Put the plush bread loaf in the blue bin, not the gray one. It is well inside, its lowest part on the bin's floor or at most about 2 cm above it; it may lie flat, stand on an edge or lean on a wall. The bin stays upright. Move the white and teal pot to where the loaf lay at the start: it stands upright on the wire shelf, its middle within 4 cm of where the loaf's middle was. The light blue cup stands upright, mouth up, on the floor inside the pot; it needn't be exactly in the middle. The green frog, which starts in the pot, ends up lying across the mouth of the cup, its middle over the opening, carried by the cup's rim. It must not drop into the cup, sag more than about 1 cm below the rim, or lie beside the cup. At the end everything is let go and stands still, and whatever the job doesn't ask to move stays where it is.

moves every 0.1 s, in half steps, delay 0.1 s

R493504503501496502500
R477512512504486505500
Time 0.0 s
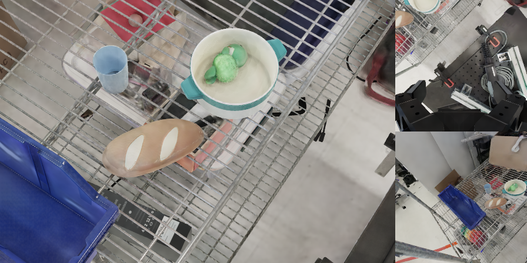C565 R559613319497600501598503518085

R449526524508470509500
R418544533515452515500
R388560537521434519500
R363572537525418524500
R347580529531408526500
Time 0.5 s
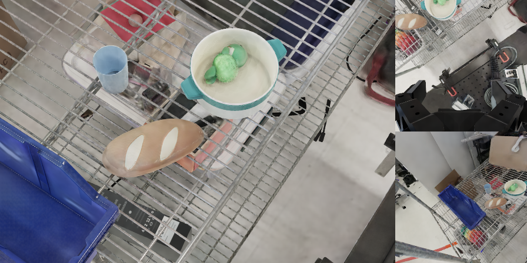C565 R550616324490599506593507536085

R340584517535400526500
R340582503538400527500
R351578488539402525500
R368568476538412523500
R392558470532426519500
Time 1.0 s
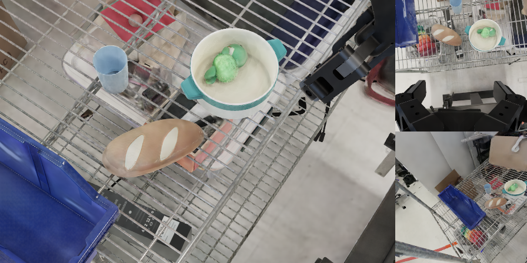C565 R527628327471595515563507577085

R421544473525444513500
R449530478515464509500
R472520486509478505500
R487514490503488503500
R495510493
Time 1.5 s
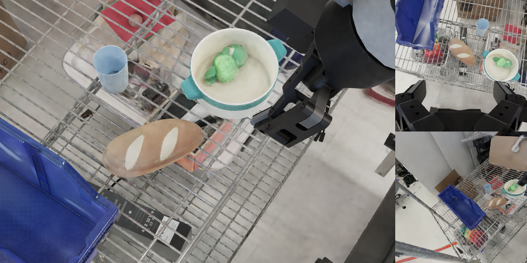C565 R515633324460590517540500592085

R499508494
R501508493
R502508495
R503506497
R501504497
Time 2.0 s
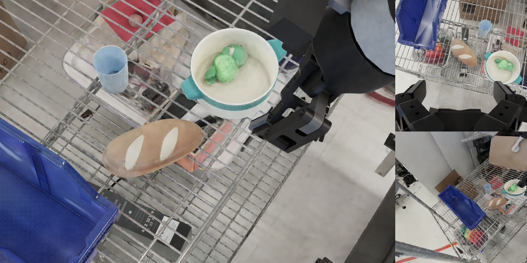C565 R515634323459590516538500593085

hold
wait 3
R496504506502498499500
R485524520506490498500
R466552538512478497500
R448588557520464496500
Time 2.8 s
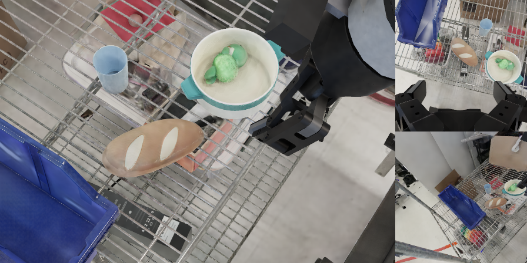C565 R514636324459590516536500593085

R433624572527450493500
R426660580534438492500
R426690580537428491500
R431710573539424490500
R443720559541422489500
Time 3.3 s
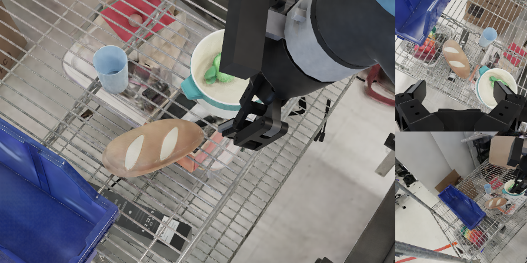C565 R504655334458589518510485598085

R459718546539426490500
R472702532537434491500
R484672518532444493500
R491630510524458494500
R498584505515472496500
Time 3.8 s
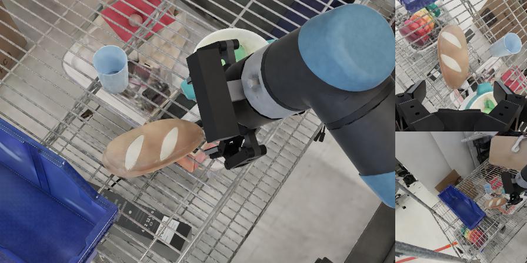C565 R498686341456588519474467591085

R500550504507484497500
R502526504504492498500
R502512504
R502504504
R502502504
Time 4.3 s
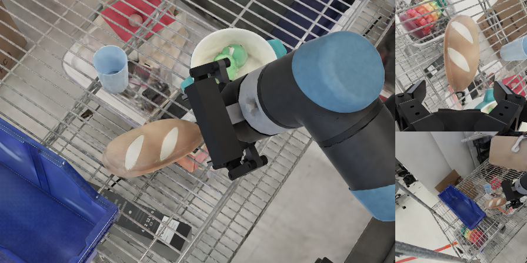C565 R498694341455587519465463586085

hold
hold
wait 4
R483526507
R456576519
R442604523500498500500
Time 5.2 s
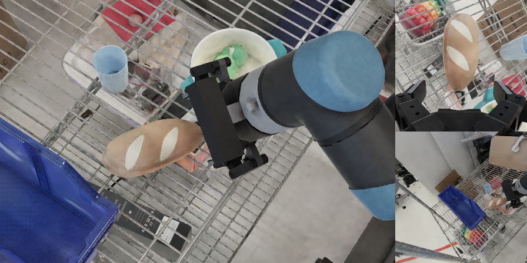C565 R498694341455587519465463586085

R450592519
R464568511
R478540505
R487520501
R493508499
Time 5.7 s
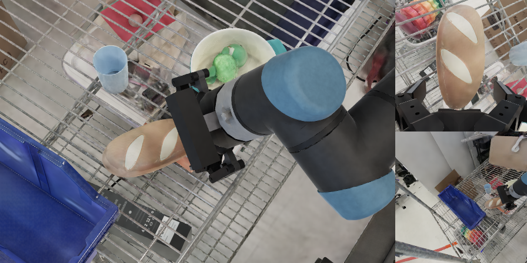C565 R491707344455587519464463586085

R496502500
R496500500
hold
hold
hold
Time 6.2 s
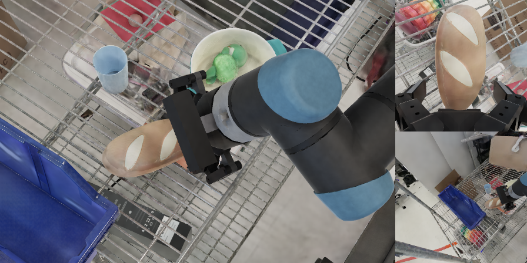C565 R491708344455587519464463586085

hold
hold
R502500499500500500460
R502500499500500500460
R502500499500500500460
hold
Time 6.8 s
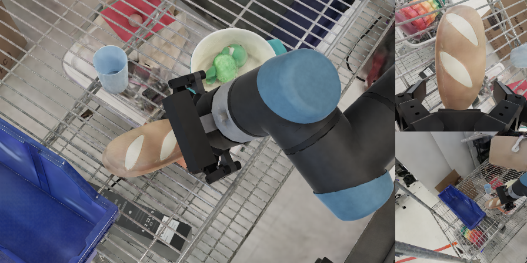C565 R490708344455587519464463586079

R502498499500500500460
R500498500500500500460
R500498500500500500460
R500498500500500500460
R500498500500500500460
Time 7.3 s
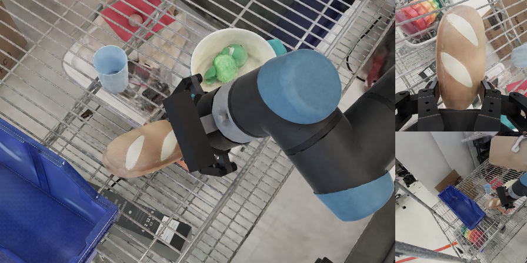C565 R491708344455587519464463586047

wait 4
R500486500
R500470500
R492436491498504501490
R482408479498508501490
R473384468496514500490
R470370461494516501490
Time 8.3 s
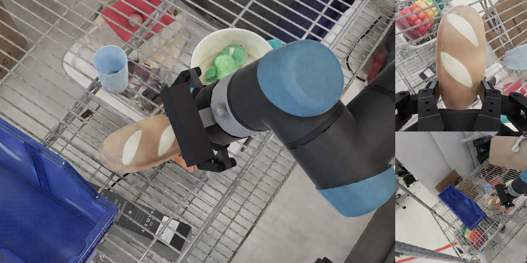C565 R490703344455587519465463586047

R466362456494518501490
R465358454494518501490
R463356455494518501490
R462356453494518501490
R468378461494514501490
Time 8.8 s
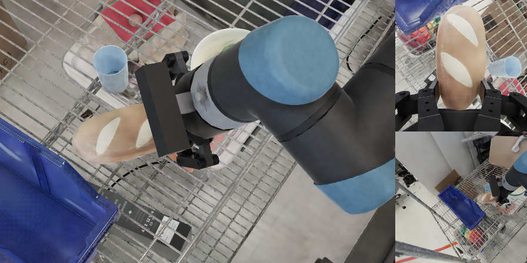C565 R485681337457588520473467590047

R473400468496510502490
R481434480
R488460488
R491478495
R495488498
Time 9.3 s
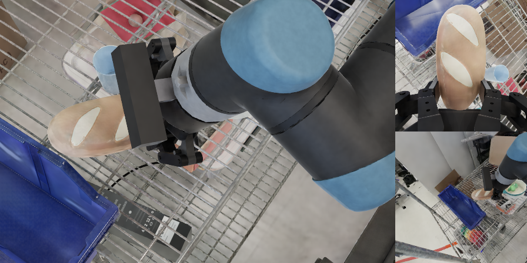C565 R482668333458589520478468592047

R496492500
R496494500
R496496500
hold
hold
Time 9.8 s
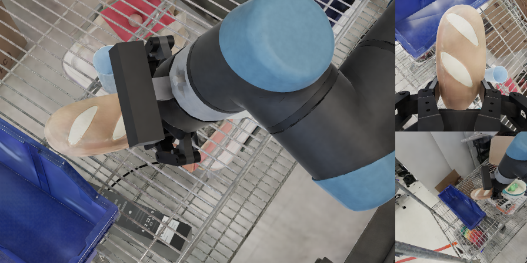C565 R482666332458588520478468592047

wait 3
R499502498
R493504494496506500490
R486506487491512499490
R475508478487522499490
R464512467482532499490
R456514458478540499490
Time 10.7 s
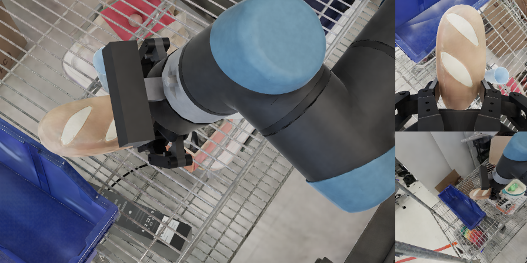C565 R480666331458589520481470593047

R447516449476548500490
R442518440473554498490
R438520431473558498490
R435520425473560498490
R436520423473562498490
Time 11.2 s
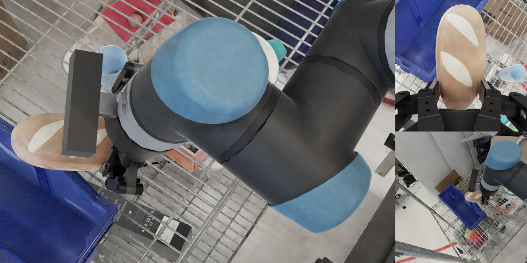C565 R471668323463591519507483598047

R439520419475562498490
R442518420477562497490
R447518423480558498490
R454516428481554497490
R462514436486546497490
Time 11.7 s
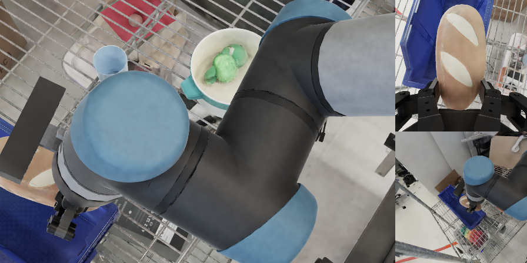C565 R462670312470594518538495592047

R468514446488538498490
R478512459493528499490
R486510473495518498490
R494508485497510499490
R497506493
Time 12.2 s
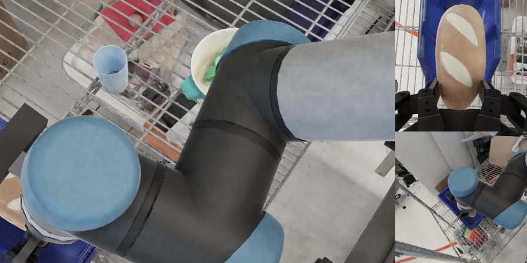C565 R458671304473595518554500584047

R498506496
R499506498
R500506500
R500506500
R501504502
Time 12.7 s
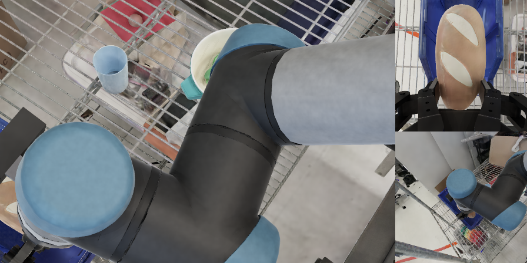C565 R457671303474595518556500583047

hold
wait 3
R499510503496500495490
R497522503491500489490
R495534504488500483490
R495538504488500481490
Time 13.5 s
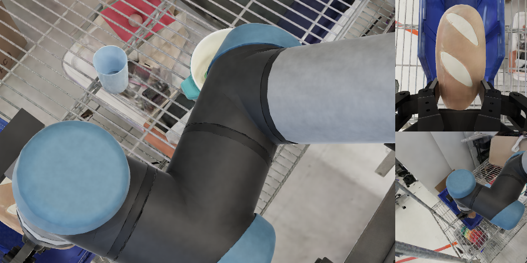C565 R457673303476596516555500583047

R496542506487500480490
R496544506487502480490
R496546506485502480490
R496544506487502480490
R496542506487502480490
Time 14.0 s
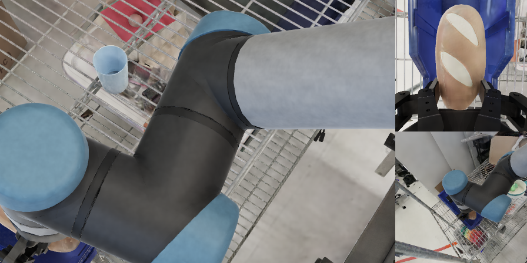C565 R456679304486599510556500583047

R496538506488500481490
R496536506488500483490
R495534504489500485490
R495530504489500485490
R495528504490502487490
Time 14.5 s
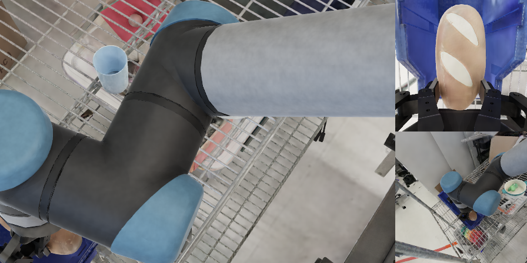C565 R456685305495600503556500583047

R497526503493502490490
R498522505495502493490
R498520505
R498518505
R497518503
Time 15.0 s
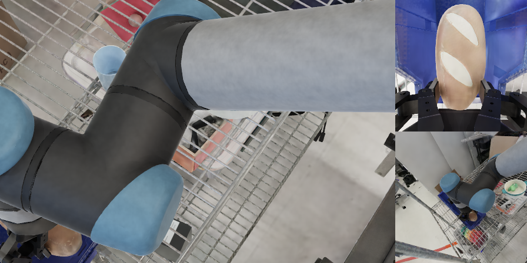C565 R455688305500600500556500583047

R497516503
R497514503
R497512503
R497510503
R497510503
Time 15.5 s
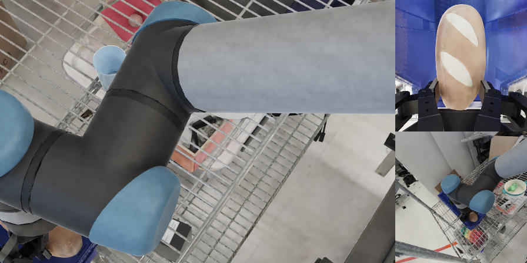C565 R455691305501600500556500583047

R497508503
R499508503
R499508503
R499508503
R499508503
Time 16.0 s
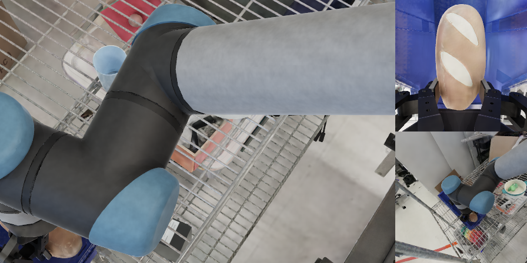C565 R454692305501600500556500583047

R499510503
R499510503
R499510503
R499508503
R499506503
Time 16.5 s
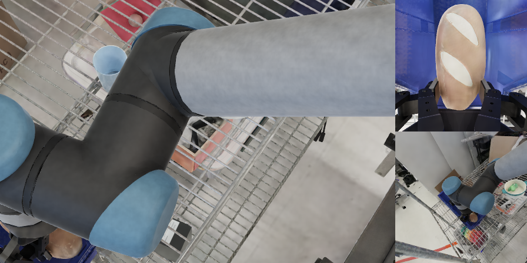C565 R454694305501600500556500583047

R499504503
R499502503
hold
hold
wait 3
R500500500500500500514
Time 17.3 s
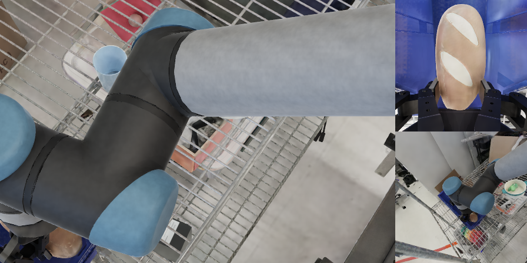C565 R454694306500600500556500583047

R500500500500500500511
R500500500500498500511
R500500500500498500511
R500500500500500500510
hold
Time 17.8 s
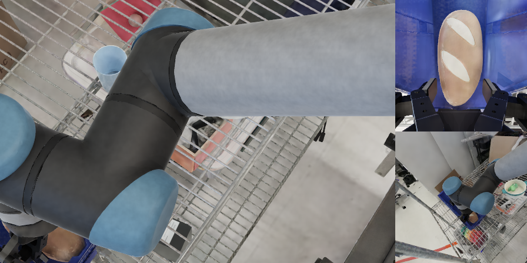C565 R454694306500600500556500583058

hold
hold
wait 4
R505470496
R510440493
R532418514500482500500
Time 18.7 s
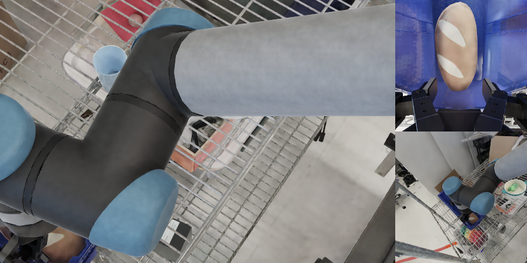C565 R454694306501600500556500583058

R554404535500466500500
R559416542500468500500
R555430542500474500500
R540452528500484500500
R527470517500492500500
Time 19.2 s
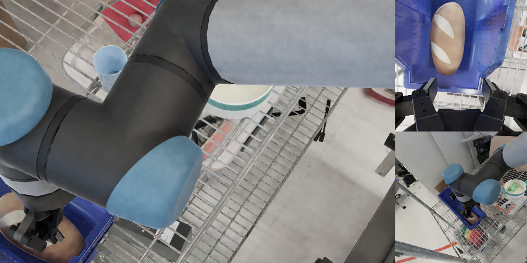C565 R460682310501600500546500589058

R517482508
R510490502
R507492501
R504494500
R504494498
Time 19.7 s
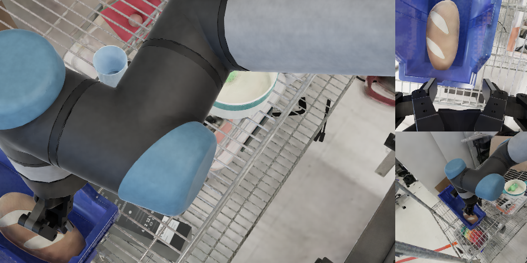C565 R463680312501600500544500590058

R502496499
hold
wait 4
R502502506
R514506522500494500500
R532512545500488500500
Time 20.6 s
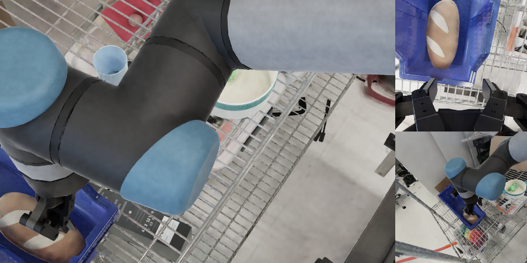C565 R463679312501600500544500590058

R556520574500480500500
R579526599500472500500
R603530619501464502500
R624534632501460502500
R639536636501456502500
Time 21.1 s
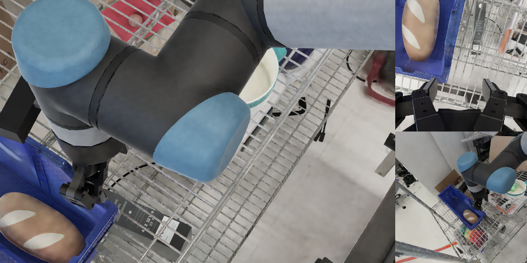C565 R472682323501600500533500594058

R651538633500454500500
R657536626500452500500
R656536614500454500500
R649532599500456500500
R633528582500462500500
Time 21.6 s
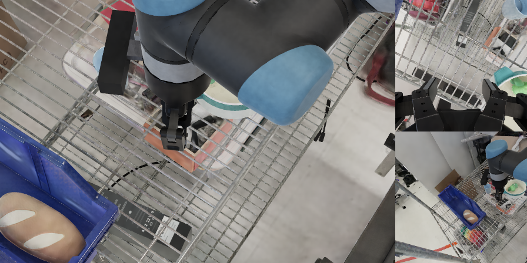C565 R494688343501600500510500599058

R613522565500468500500
R583516545500476500500
R554510529501484502500
R531506517501492502500
R517502508
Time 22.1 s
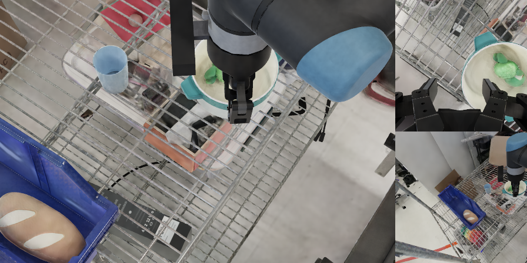C565 R510691352501600499494501600058

R508500503
R503500503
hold
hold
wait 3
R498510501500500500470
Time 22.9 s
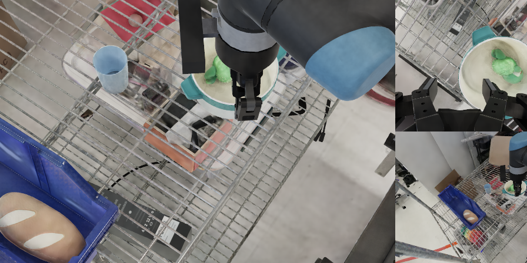C565 R512691353500600500493500600058

R498516501500500500470
R498520501499500498470
R500526500
R500530500499500498482
R500530500
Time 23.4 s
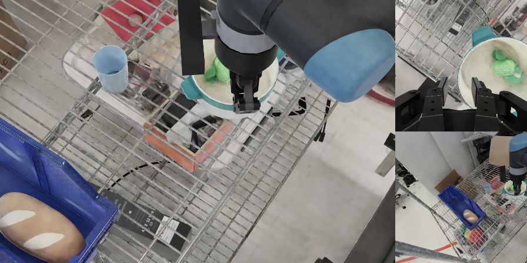C565 R511692353500600500493500600031

R499528498
R499528498
R501526497
R501526497
R501524497
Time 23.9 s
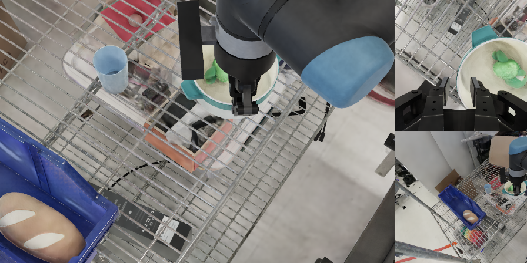C565 R511696353500600500493500600028

R501522497
R501520497
R500520496
R500518496
R500518496
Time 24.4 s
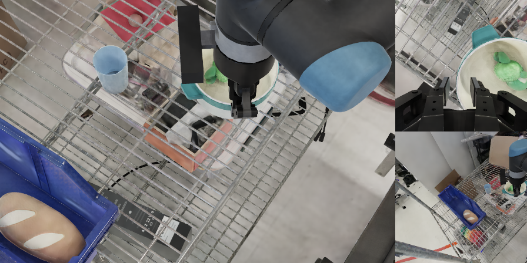C565 R511698353500600500493500600028

R502516495
R502516495
R502516495
R501516497
R501516497
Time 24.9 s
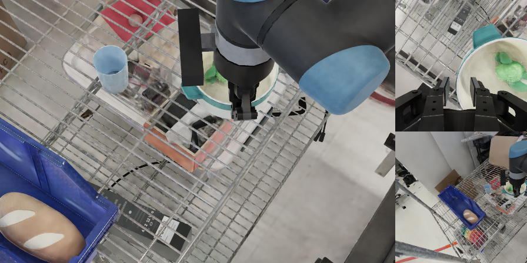C565 R511700353500600500493500600028

R501516497
R501516497
R501516497
R500514496
R500512496
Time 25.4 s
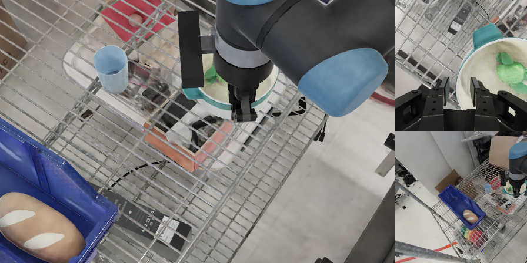C565 R511701353500600500493500600028

R500510496
R500510496
R502508495
R500508496
R501506497
R501504497
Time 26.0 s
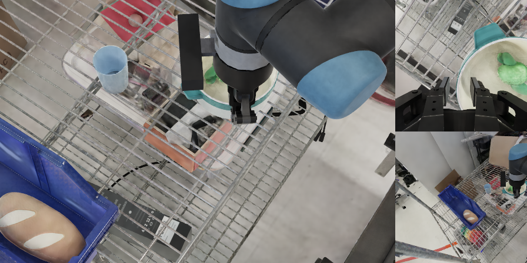C565 R511702353500600500494500600028

hold
hold
hold
hold
R498498501500500500472
R499498503500500500472
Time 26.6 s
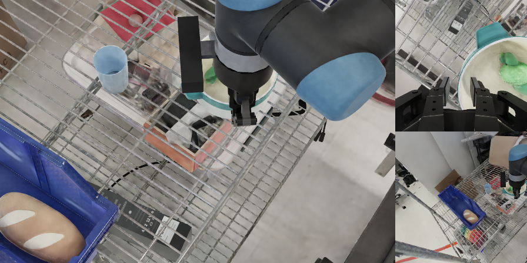C565 R511703353500600500493500600028

R499498503500500500472
hold
R499498503500500500484
R499498503500500500495
R500498500500500500495
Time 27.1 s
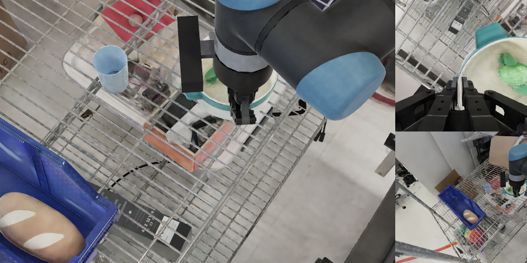C565 R511702353501600500493500600005

R500498500500500500495
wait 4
R500488500
R500476500
R485460485
R468448472
R462448466
R461452465
R469466474
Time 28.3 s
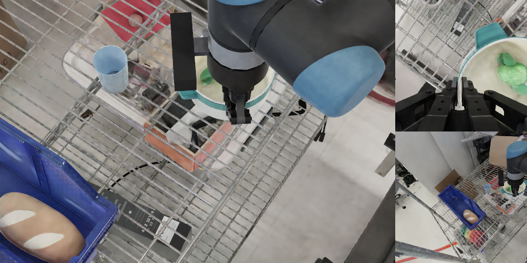C565 R509697350501600499493501600005

R479478483
R487486490
R492492497
R496494500
R496496500
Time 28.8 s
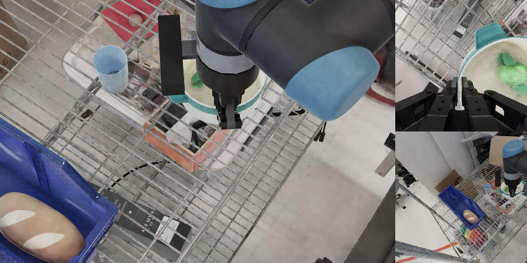C565 R506694347501600499493501600005

R496496502
hold
hold
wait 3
R470506476
R408518418
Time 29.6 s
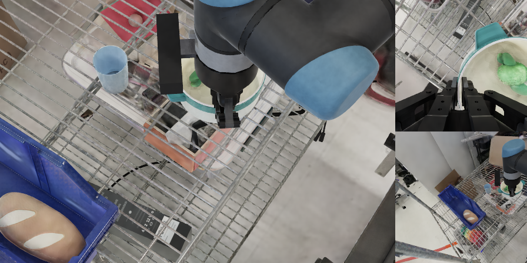C565 R506693347500600500493500600005

R351532355
R339538334
R373534361
R418526405
R458520444
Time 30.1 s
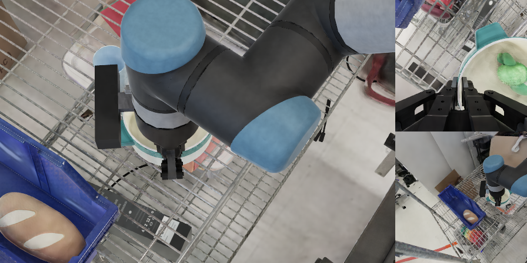C565 R487696331500600500493500600005

R481514471
R494512485
R499510492
R503508497
R504506498
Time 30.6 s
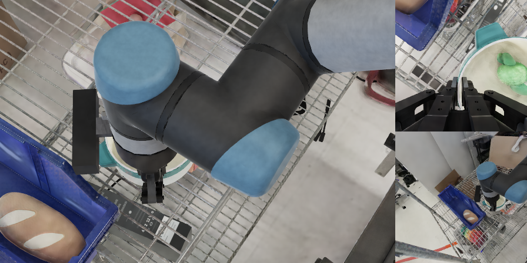C565 R483698325500600500493500600005

R503504501
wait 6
R501502502
R501504502
R500506500
R500510500
R502510499
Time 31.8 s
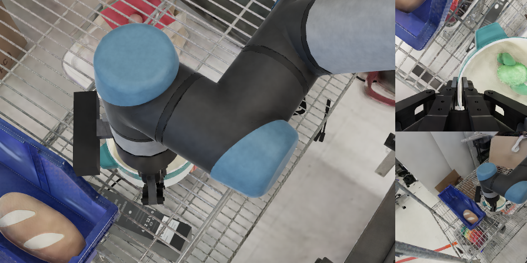C565 R483699325500600500493500600005

R502512499
R502512499
R502512499
R502512499
R504512498
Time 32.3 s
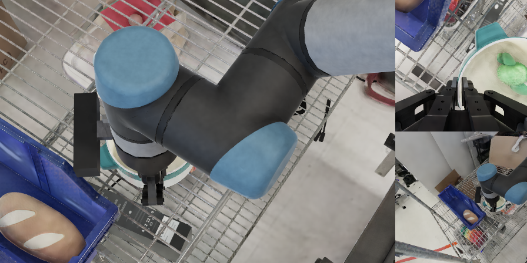C565 R483700326500600500493500600005

R504512498
R504512498
R503512497
R503512497
R501510497
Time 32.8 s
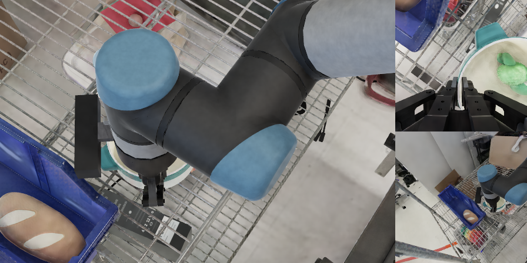C565 R483701326500600500493500600005

R501508497
R501506497
R501506497
R501504497
R501504497
R501502497
R502502499
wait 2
R502502499500500500538
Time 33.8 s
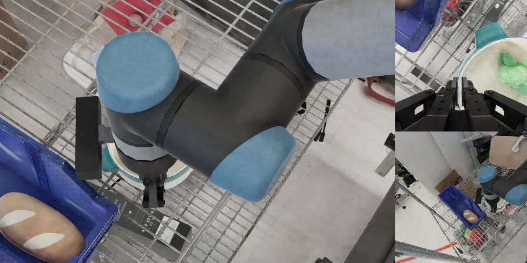C565 R483702326500600500493500600005

R502500499500500500538
R502500499500500500538
R502500499500500500538
R500500500500500500529
R500498500500500500514
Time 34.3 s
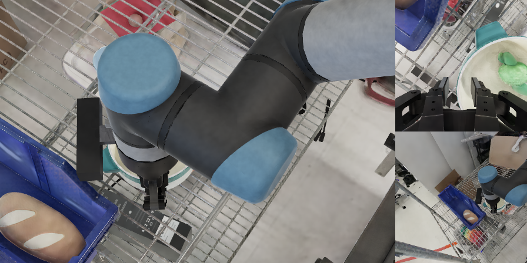C565 R484702325500600500493500600036

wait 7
R498468501
R498438501
R497432512507484501500
R497434523511470500500
R496446532511470500500
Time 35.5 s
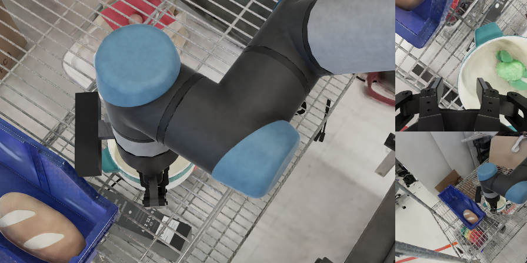C565 R484698326501600500492500600043

R496456537509476501500
R496468530506486499500
R497478523504492500500
R498486516
R498492510
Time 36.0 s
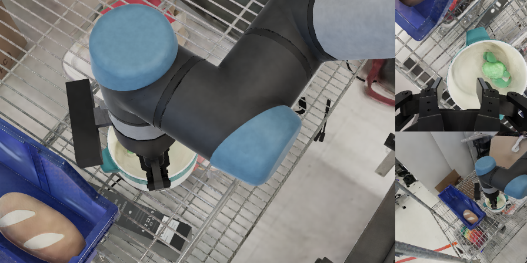C565 R484692329501600504481496598043

R499494507
R498494505
R498496505
R500496504
hold
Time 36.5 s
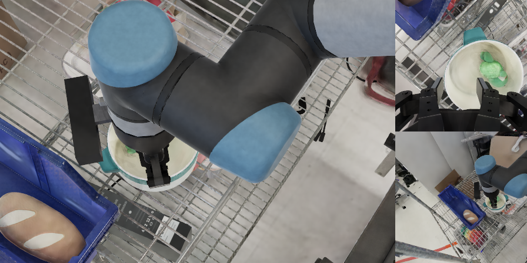C565 R483691330501600505480495598043

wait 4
R500502500500498500500
R499504503503490501500
R499504507505478502500
R497506512509464505500
R499508518512450503500
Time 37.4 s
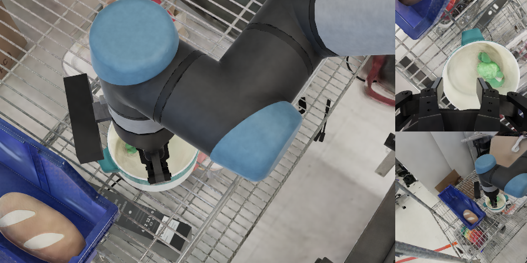C565 R483691331500600506476494597043

R499510522517438504500
R500510526520428502500
R501512528524422500500
R501512528528418499500
R503510527530418498500
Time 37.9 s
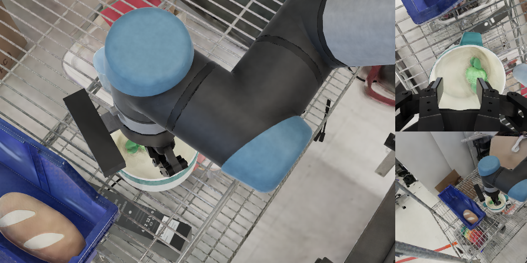C565 R482691335494599514447484583043

R505510526529420496500
R506508524528426494500
R506508519525434493500
R507508517521446493500
R507508510515460494500
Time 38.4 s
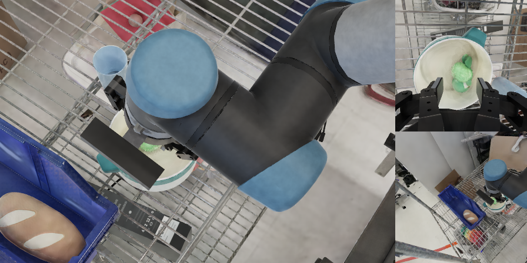C565 R482691339487596525420475555043

R507508506508474494500
R505510502505486496500
R504510500501492497500
R504510498
R506510498
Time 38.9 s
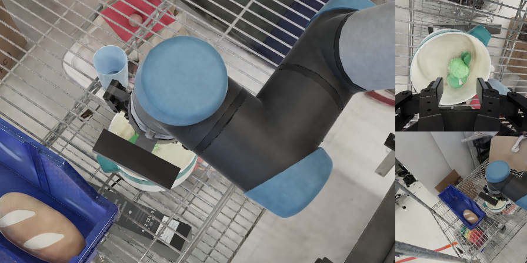C565 R482690341485595529412474539043

R506510498
R503508497
R501506497
hold
hold
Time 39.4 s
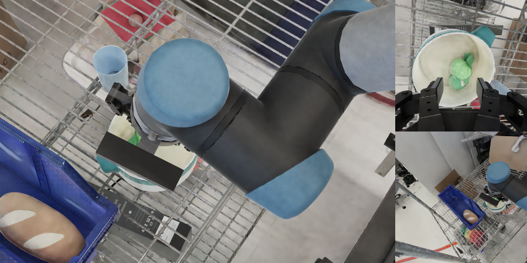C565 R483692340485595528411475538043

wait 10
R497508503503508501500
R493520505503518501500
R492530508503518501500
R493538509502514499500
R494540511500508500500
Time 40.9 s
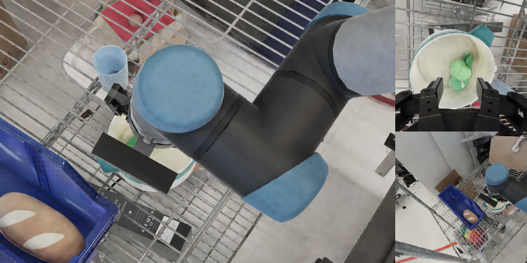C565 R483693341486595529413474542043

R496540511
R496536511
R496534511
R498528512
R498526512
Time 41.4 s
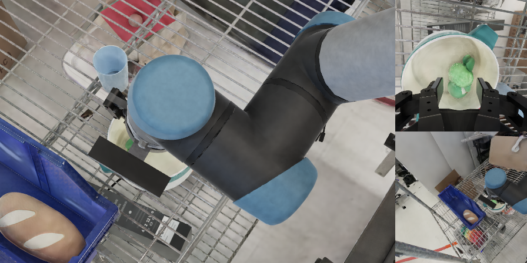C565 R481699342487595530415474545043

R500524511
R500524511
R499522509
R499520509
R499520509
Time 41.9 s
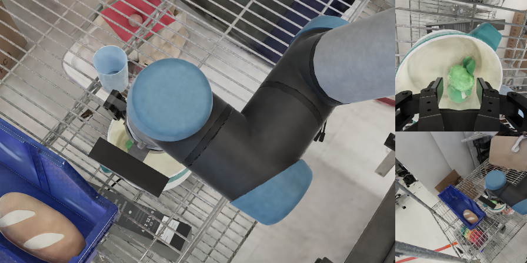C565 R481702343487595530415474545043

R501518508
R501516508
R501516508
R501514508
R501514508
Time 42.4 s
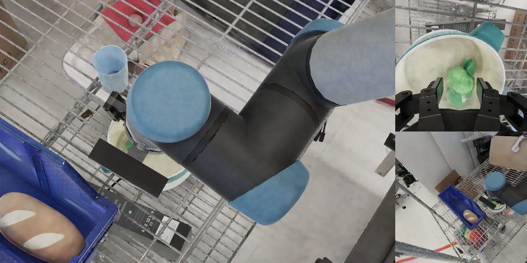C565 R481704343487595530415474545043

R501512508
R502512506
R502512506
R502512506
R502512506
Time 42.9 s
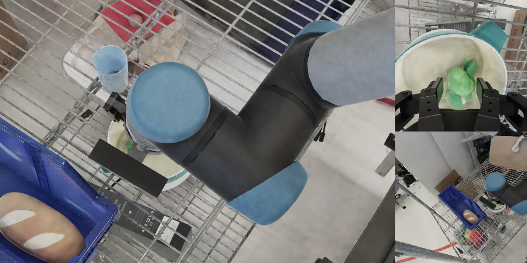C565 R480705344487595530415474545043

R501512508
R501512508
R501512508
R502510506
R502508506
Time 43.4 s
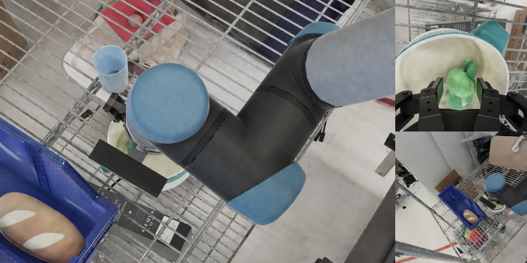C565 R480706344487595530415474545043

R502506506
R502506506
R502504506
R502504504
R503502503
R503502501
hold
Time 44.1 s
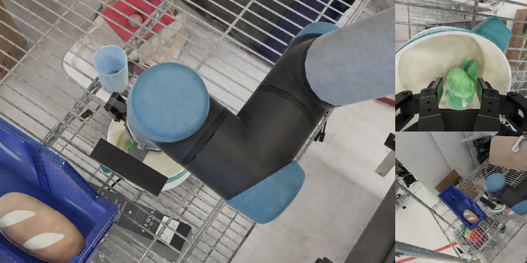C565 R480707345487595530415474545043

hold
hold
hold
R501500497500500500460
R499500498500500500460
R499500498500500500460
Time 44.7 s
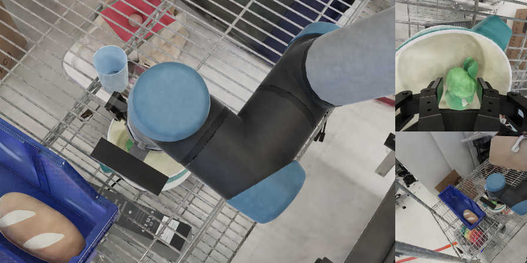C565 R481707345487595530415474545043

hold
R499500498500500500469
R499500498500500500470
R499500498500500500470
R499500498500500500470
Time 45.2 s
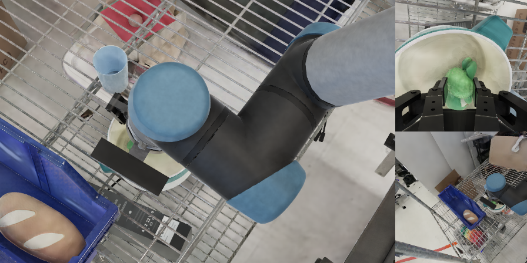C565 R481707345487595530415474545030

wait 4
R505466491
R509434481
R501400493
R492378508
R487388516
R485402522
R486430519
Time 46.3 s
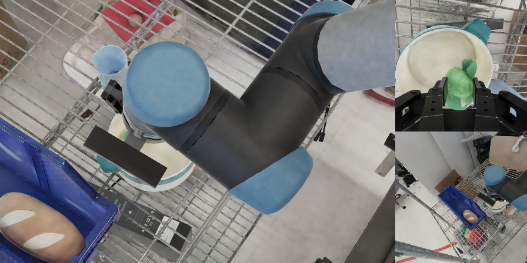C565 R480695344487595529415474545030

R491454515
R494470511
R495482509
R497486508
R497488508
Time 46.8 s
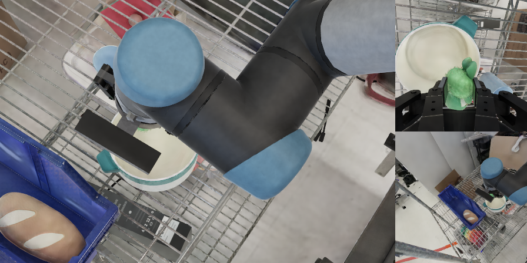C565 R479689345487595529415475545030

R497490508
R498492505
R499496503
hold
hold
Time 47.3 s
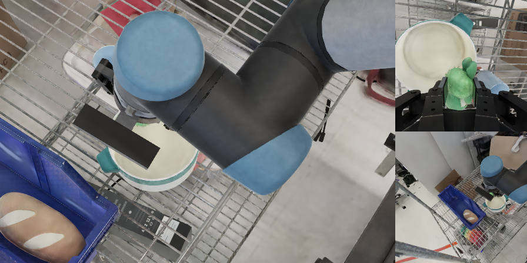C565 R479688346487595530415474545030

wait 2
R491500510
R470498541
R443494579498500496490
R420492613
R415490626498500494490
R426492612
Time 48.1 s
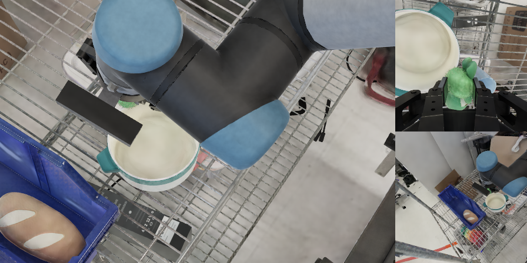C565 R473686354487595530415474545030

R450498580
R471502549
R485506526
R494508511
R498510505
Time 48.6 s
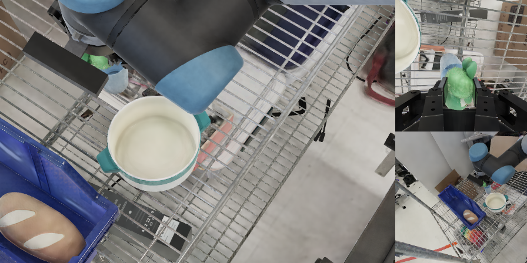C565 R465684366488595530414475545030

R501510502
R502508499
R501504497
R501502497
hold
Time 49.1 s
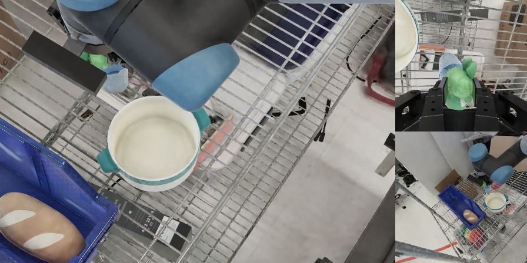C565 R465685366489595529414476545030

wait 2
R501504497
R501506497
R502510499
R500512500499500498490
R500514500
R500514500
R500512500
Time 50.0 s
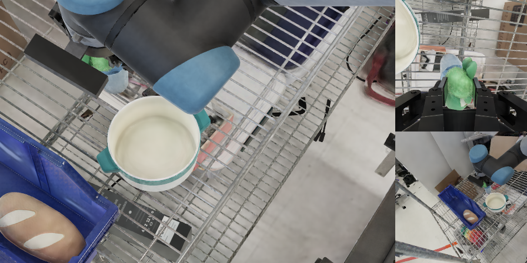C565 R465687366489595529414476545030

R498510501
R498508501
R498508501
R498508501
R498508501
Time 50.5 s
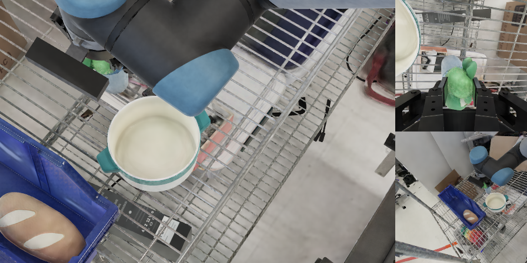C565 R466689366490595528414477546030

R498508501499500498490
R498508501
R498508501
R498508501
R498508501
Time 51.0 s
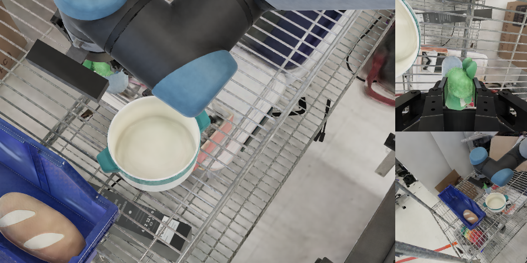C565 R466690366490595528414478546030

R498506501
R496504502
hold
hold
hold
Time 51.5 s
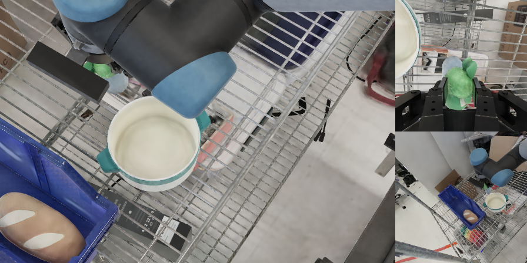C565 R466691366491596528414478546030

hold
hold
hold
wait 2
R502500499500500500532
R502500499500500500532
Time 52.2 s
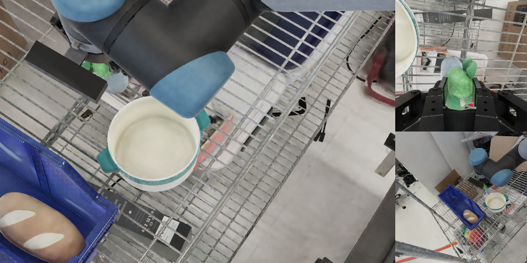C565 R465691366490595528414478546030

R502500499500500500532
R502500499500500500532
R502500499500500500527
R502500499500500500512
hold
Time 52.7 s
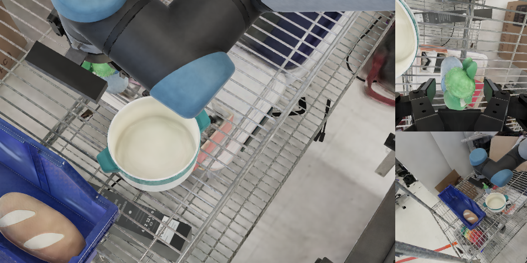C565 R465691366490595528414478546062

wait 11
R499506503495500498500
R499522509482502493500
R502542514467504488500
R505558517453506483500
R510564518447508484500
R510554513452508486500
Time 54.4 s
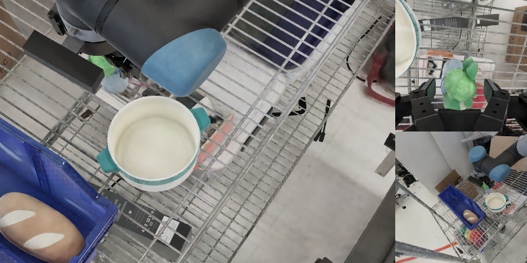C565 R465694368494598518414486549062

R508540509465506489500
R507528506478504494500
R504520505488502497500
R503514503495500498500
R503512501
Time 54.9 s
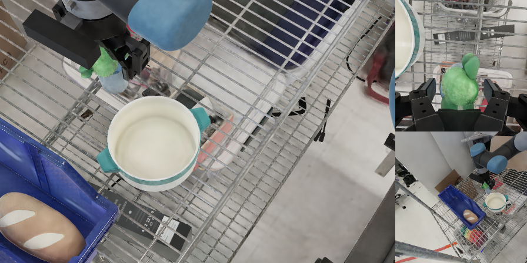C565 R466698369499600501415499552062

R503510501
R503510501
R503508501
R500504500
hold
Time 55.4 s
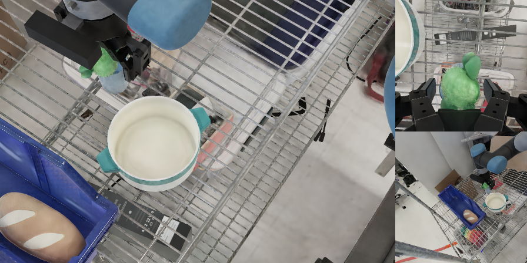C565 R466700369500600500415500552062

hold
hold
hold
R500498500500500500460
R500498500500500500460
R500498500500500500460
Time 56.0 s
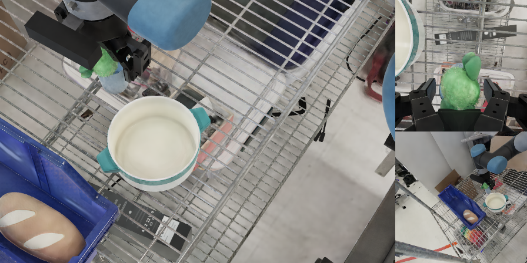C565 R466700369500600500415500552062

hold
R500498500500500500460
R500498500500500500460
R500498500500500500460
R500498500500500500460
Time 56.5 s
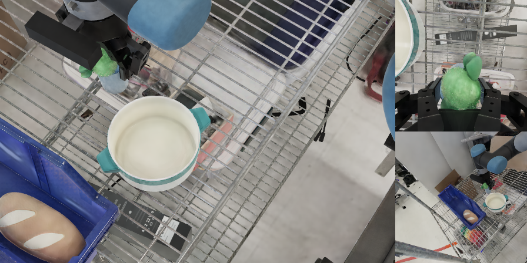C565 R466700369500600500415500552045

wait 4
R498486501
R498474501
R506442489
R512412477
R525394457
R534388437
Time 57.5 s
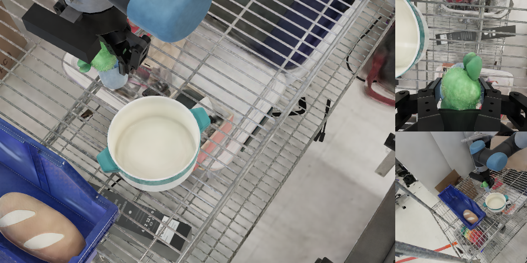C565 R467696369500600500415500552044

R539396429
R540406426
R540416426
R538424427
R534436437
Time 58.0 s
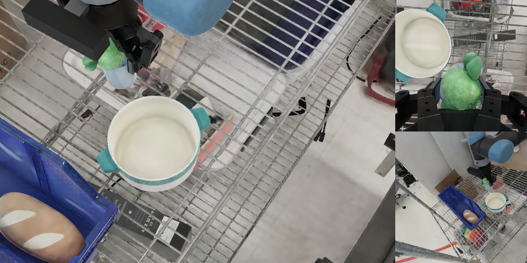C565 R472679359500600500415500552044

R529448446
R520464461
R512480473
R508490483
R506498489
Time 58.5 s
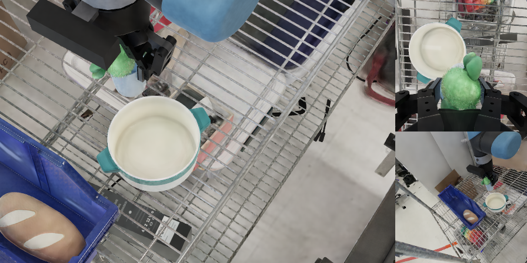C565 R476671353500600500415500552044

R503500492
R504502494
R502502495
R501502497
hold
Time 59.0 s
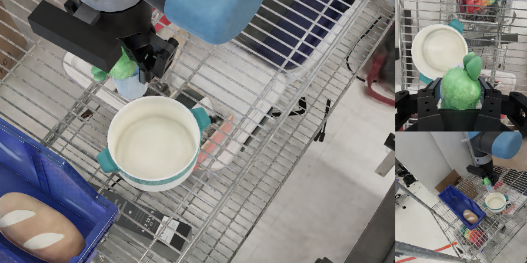C565 R476671351500600500415500552044

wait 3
R504534489
R519604459
R539670429
R547686417
R541652432
R530602452
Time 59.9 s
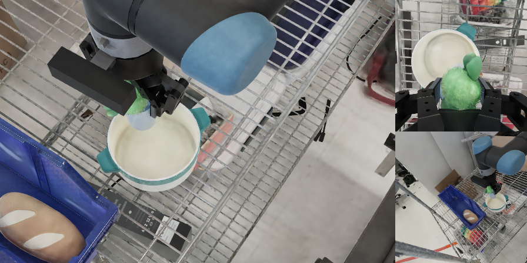C565 R480686345500600500415500552044

R517558473
R510532487
R506518493
R503512497
R500506500
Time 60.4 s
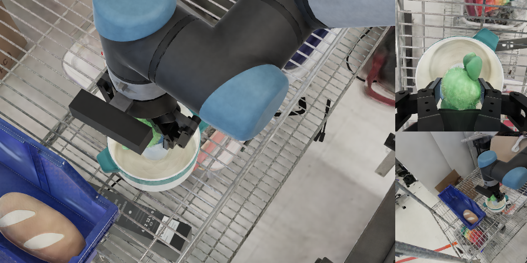C565 R482695340500600500415500552044

hold
R499496503
R499494503
R497494503
R497494503
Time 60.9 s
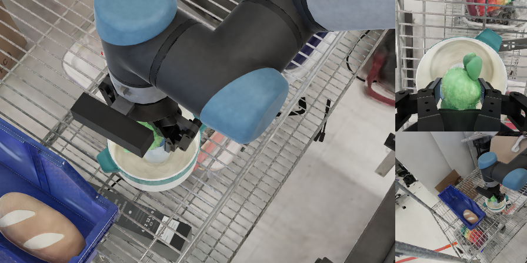C565 R483697340500600500415500552044

R497494503
R499496503
R499496503
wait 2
R500500500
R500504500
R500508500
R500510500
R502512499
R502514499
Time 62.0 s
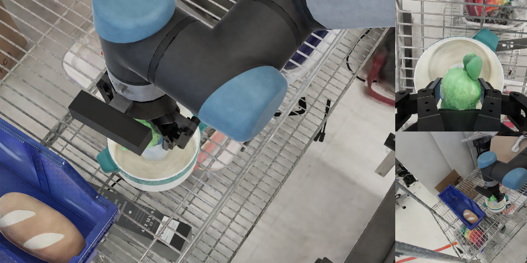C565 R482696340500600500415500552044

R504516498
R504518498
R504518498
R505518496
R505518496
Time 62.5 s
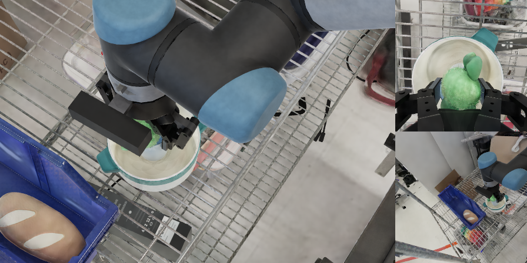C565 R482697341500600501415499552044

R505520496
R505520496
R505520496
R505518496
R505516496
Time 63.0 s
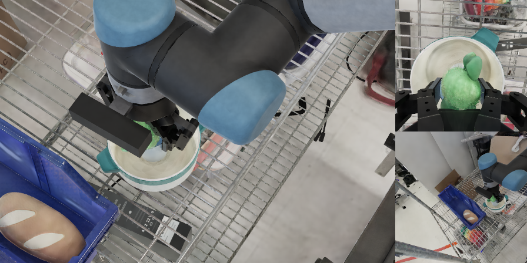C565 R482698341499600501415499552044

R505516496
R505514496
R505512496
R506508498
R504504498
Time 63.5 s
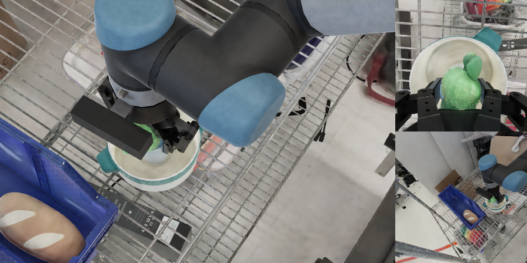C565 R482699340500600500415500552044

hold
hold
hold
R500498500500500500517
R500498500500500500517
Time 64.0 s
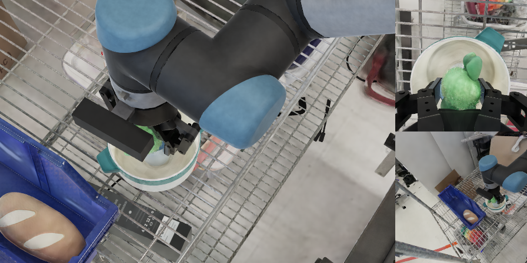C565 R482700340500600500415500552044

R500498500500500500517
R500498500500500500517
R500498500500500500516
hold
hold
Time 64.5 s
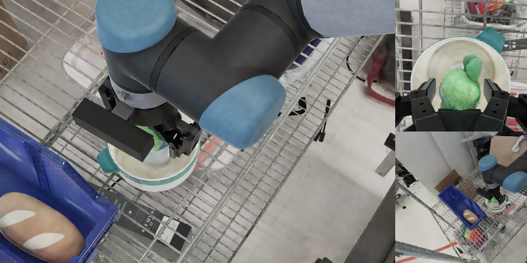C565 R483700340500600500415500552061

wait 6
R498484501
R498470501
R498426501
R498386501
R498352501
R498330501
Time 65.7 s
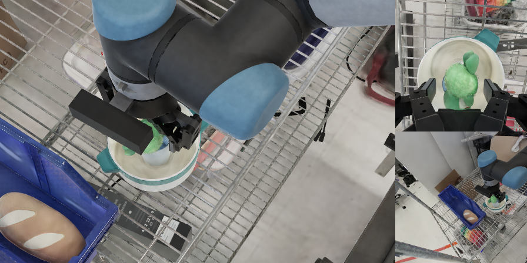C565 R483693340500600500415500552061

R498350501
R498376501
R498416501
R498448501
R498472501
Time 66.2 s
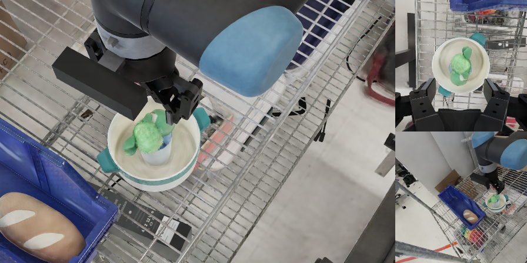C565 R483673340500600500415500552061

R498486501
R498494501
hold
hold
R498504501
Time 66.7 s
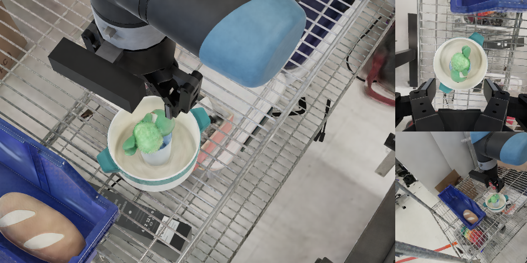C565 R482669340500600500415500552061

R500504500
R500504500
R500504500
R500504500
R502504499
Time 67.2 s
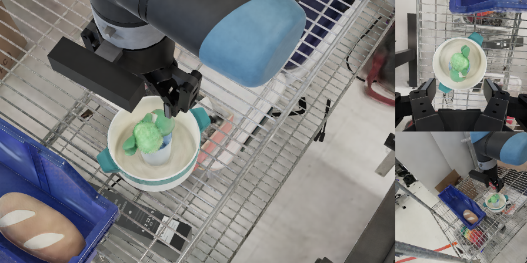C565 R482669340500600500415500552061

R502504499
R502504499
R502504499
hold
hold
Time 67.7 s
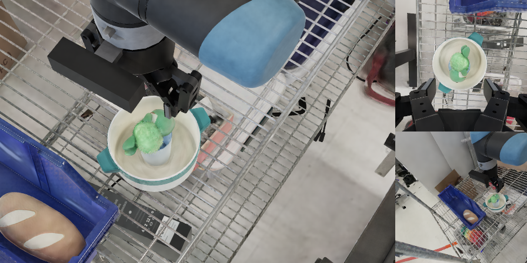C565 R482669340500600500415500552061

hold
hold
hold
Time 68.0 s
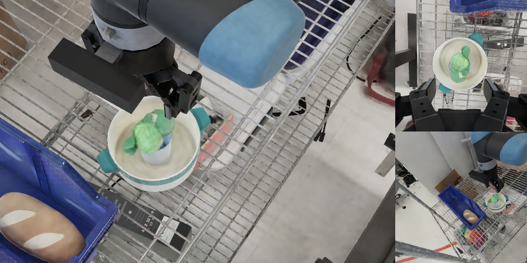C565 R482670340500600500415500552061

hold
hold
hold
hold
hold
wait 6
done
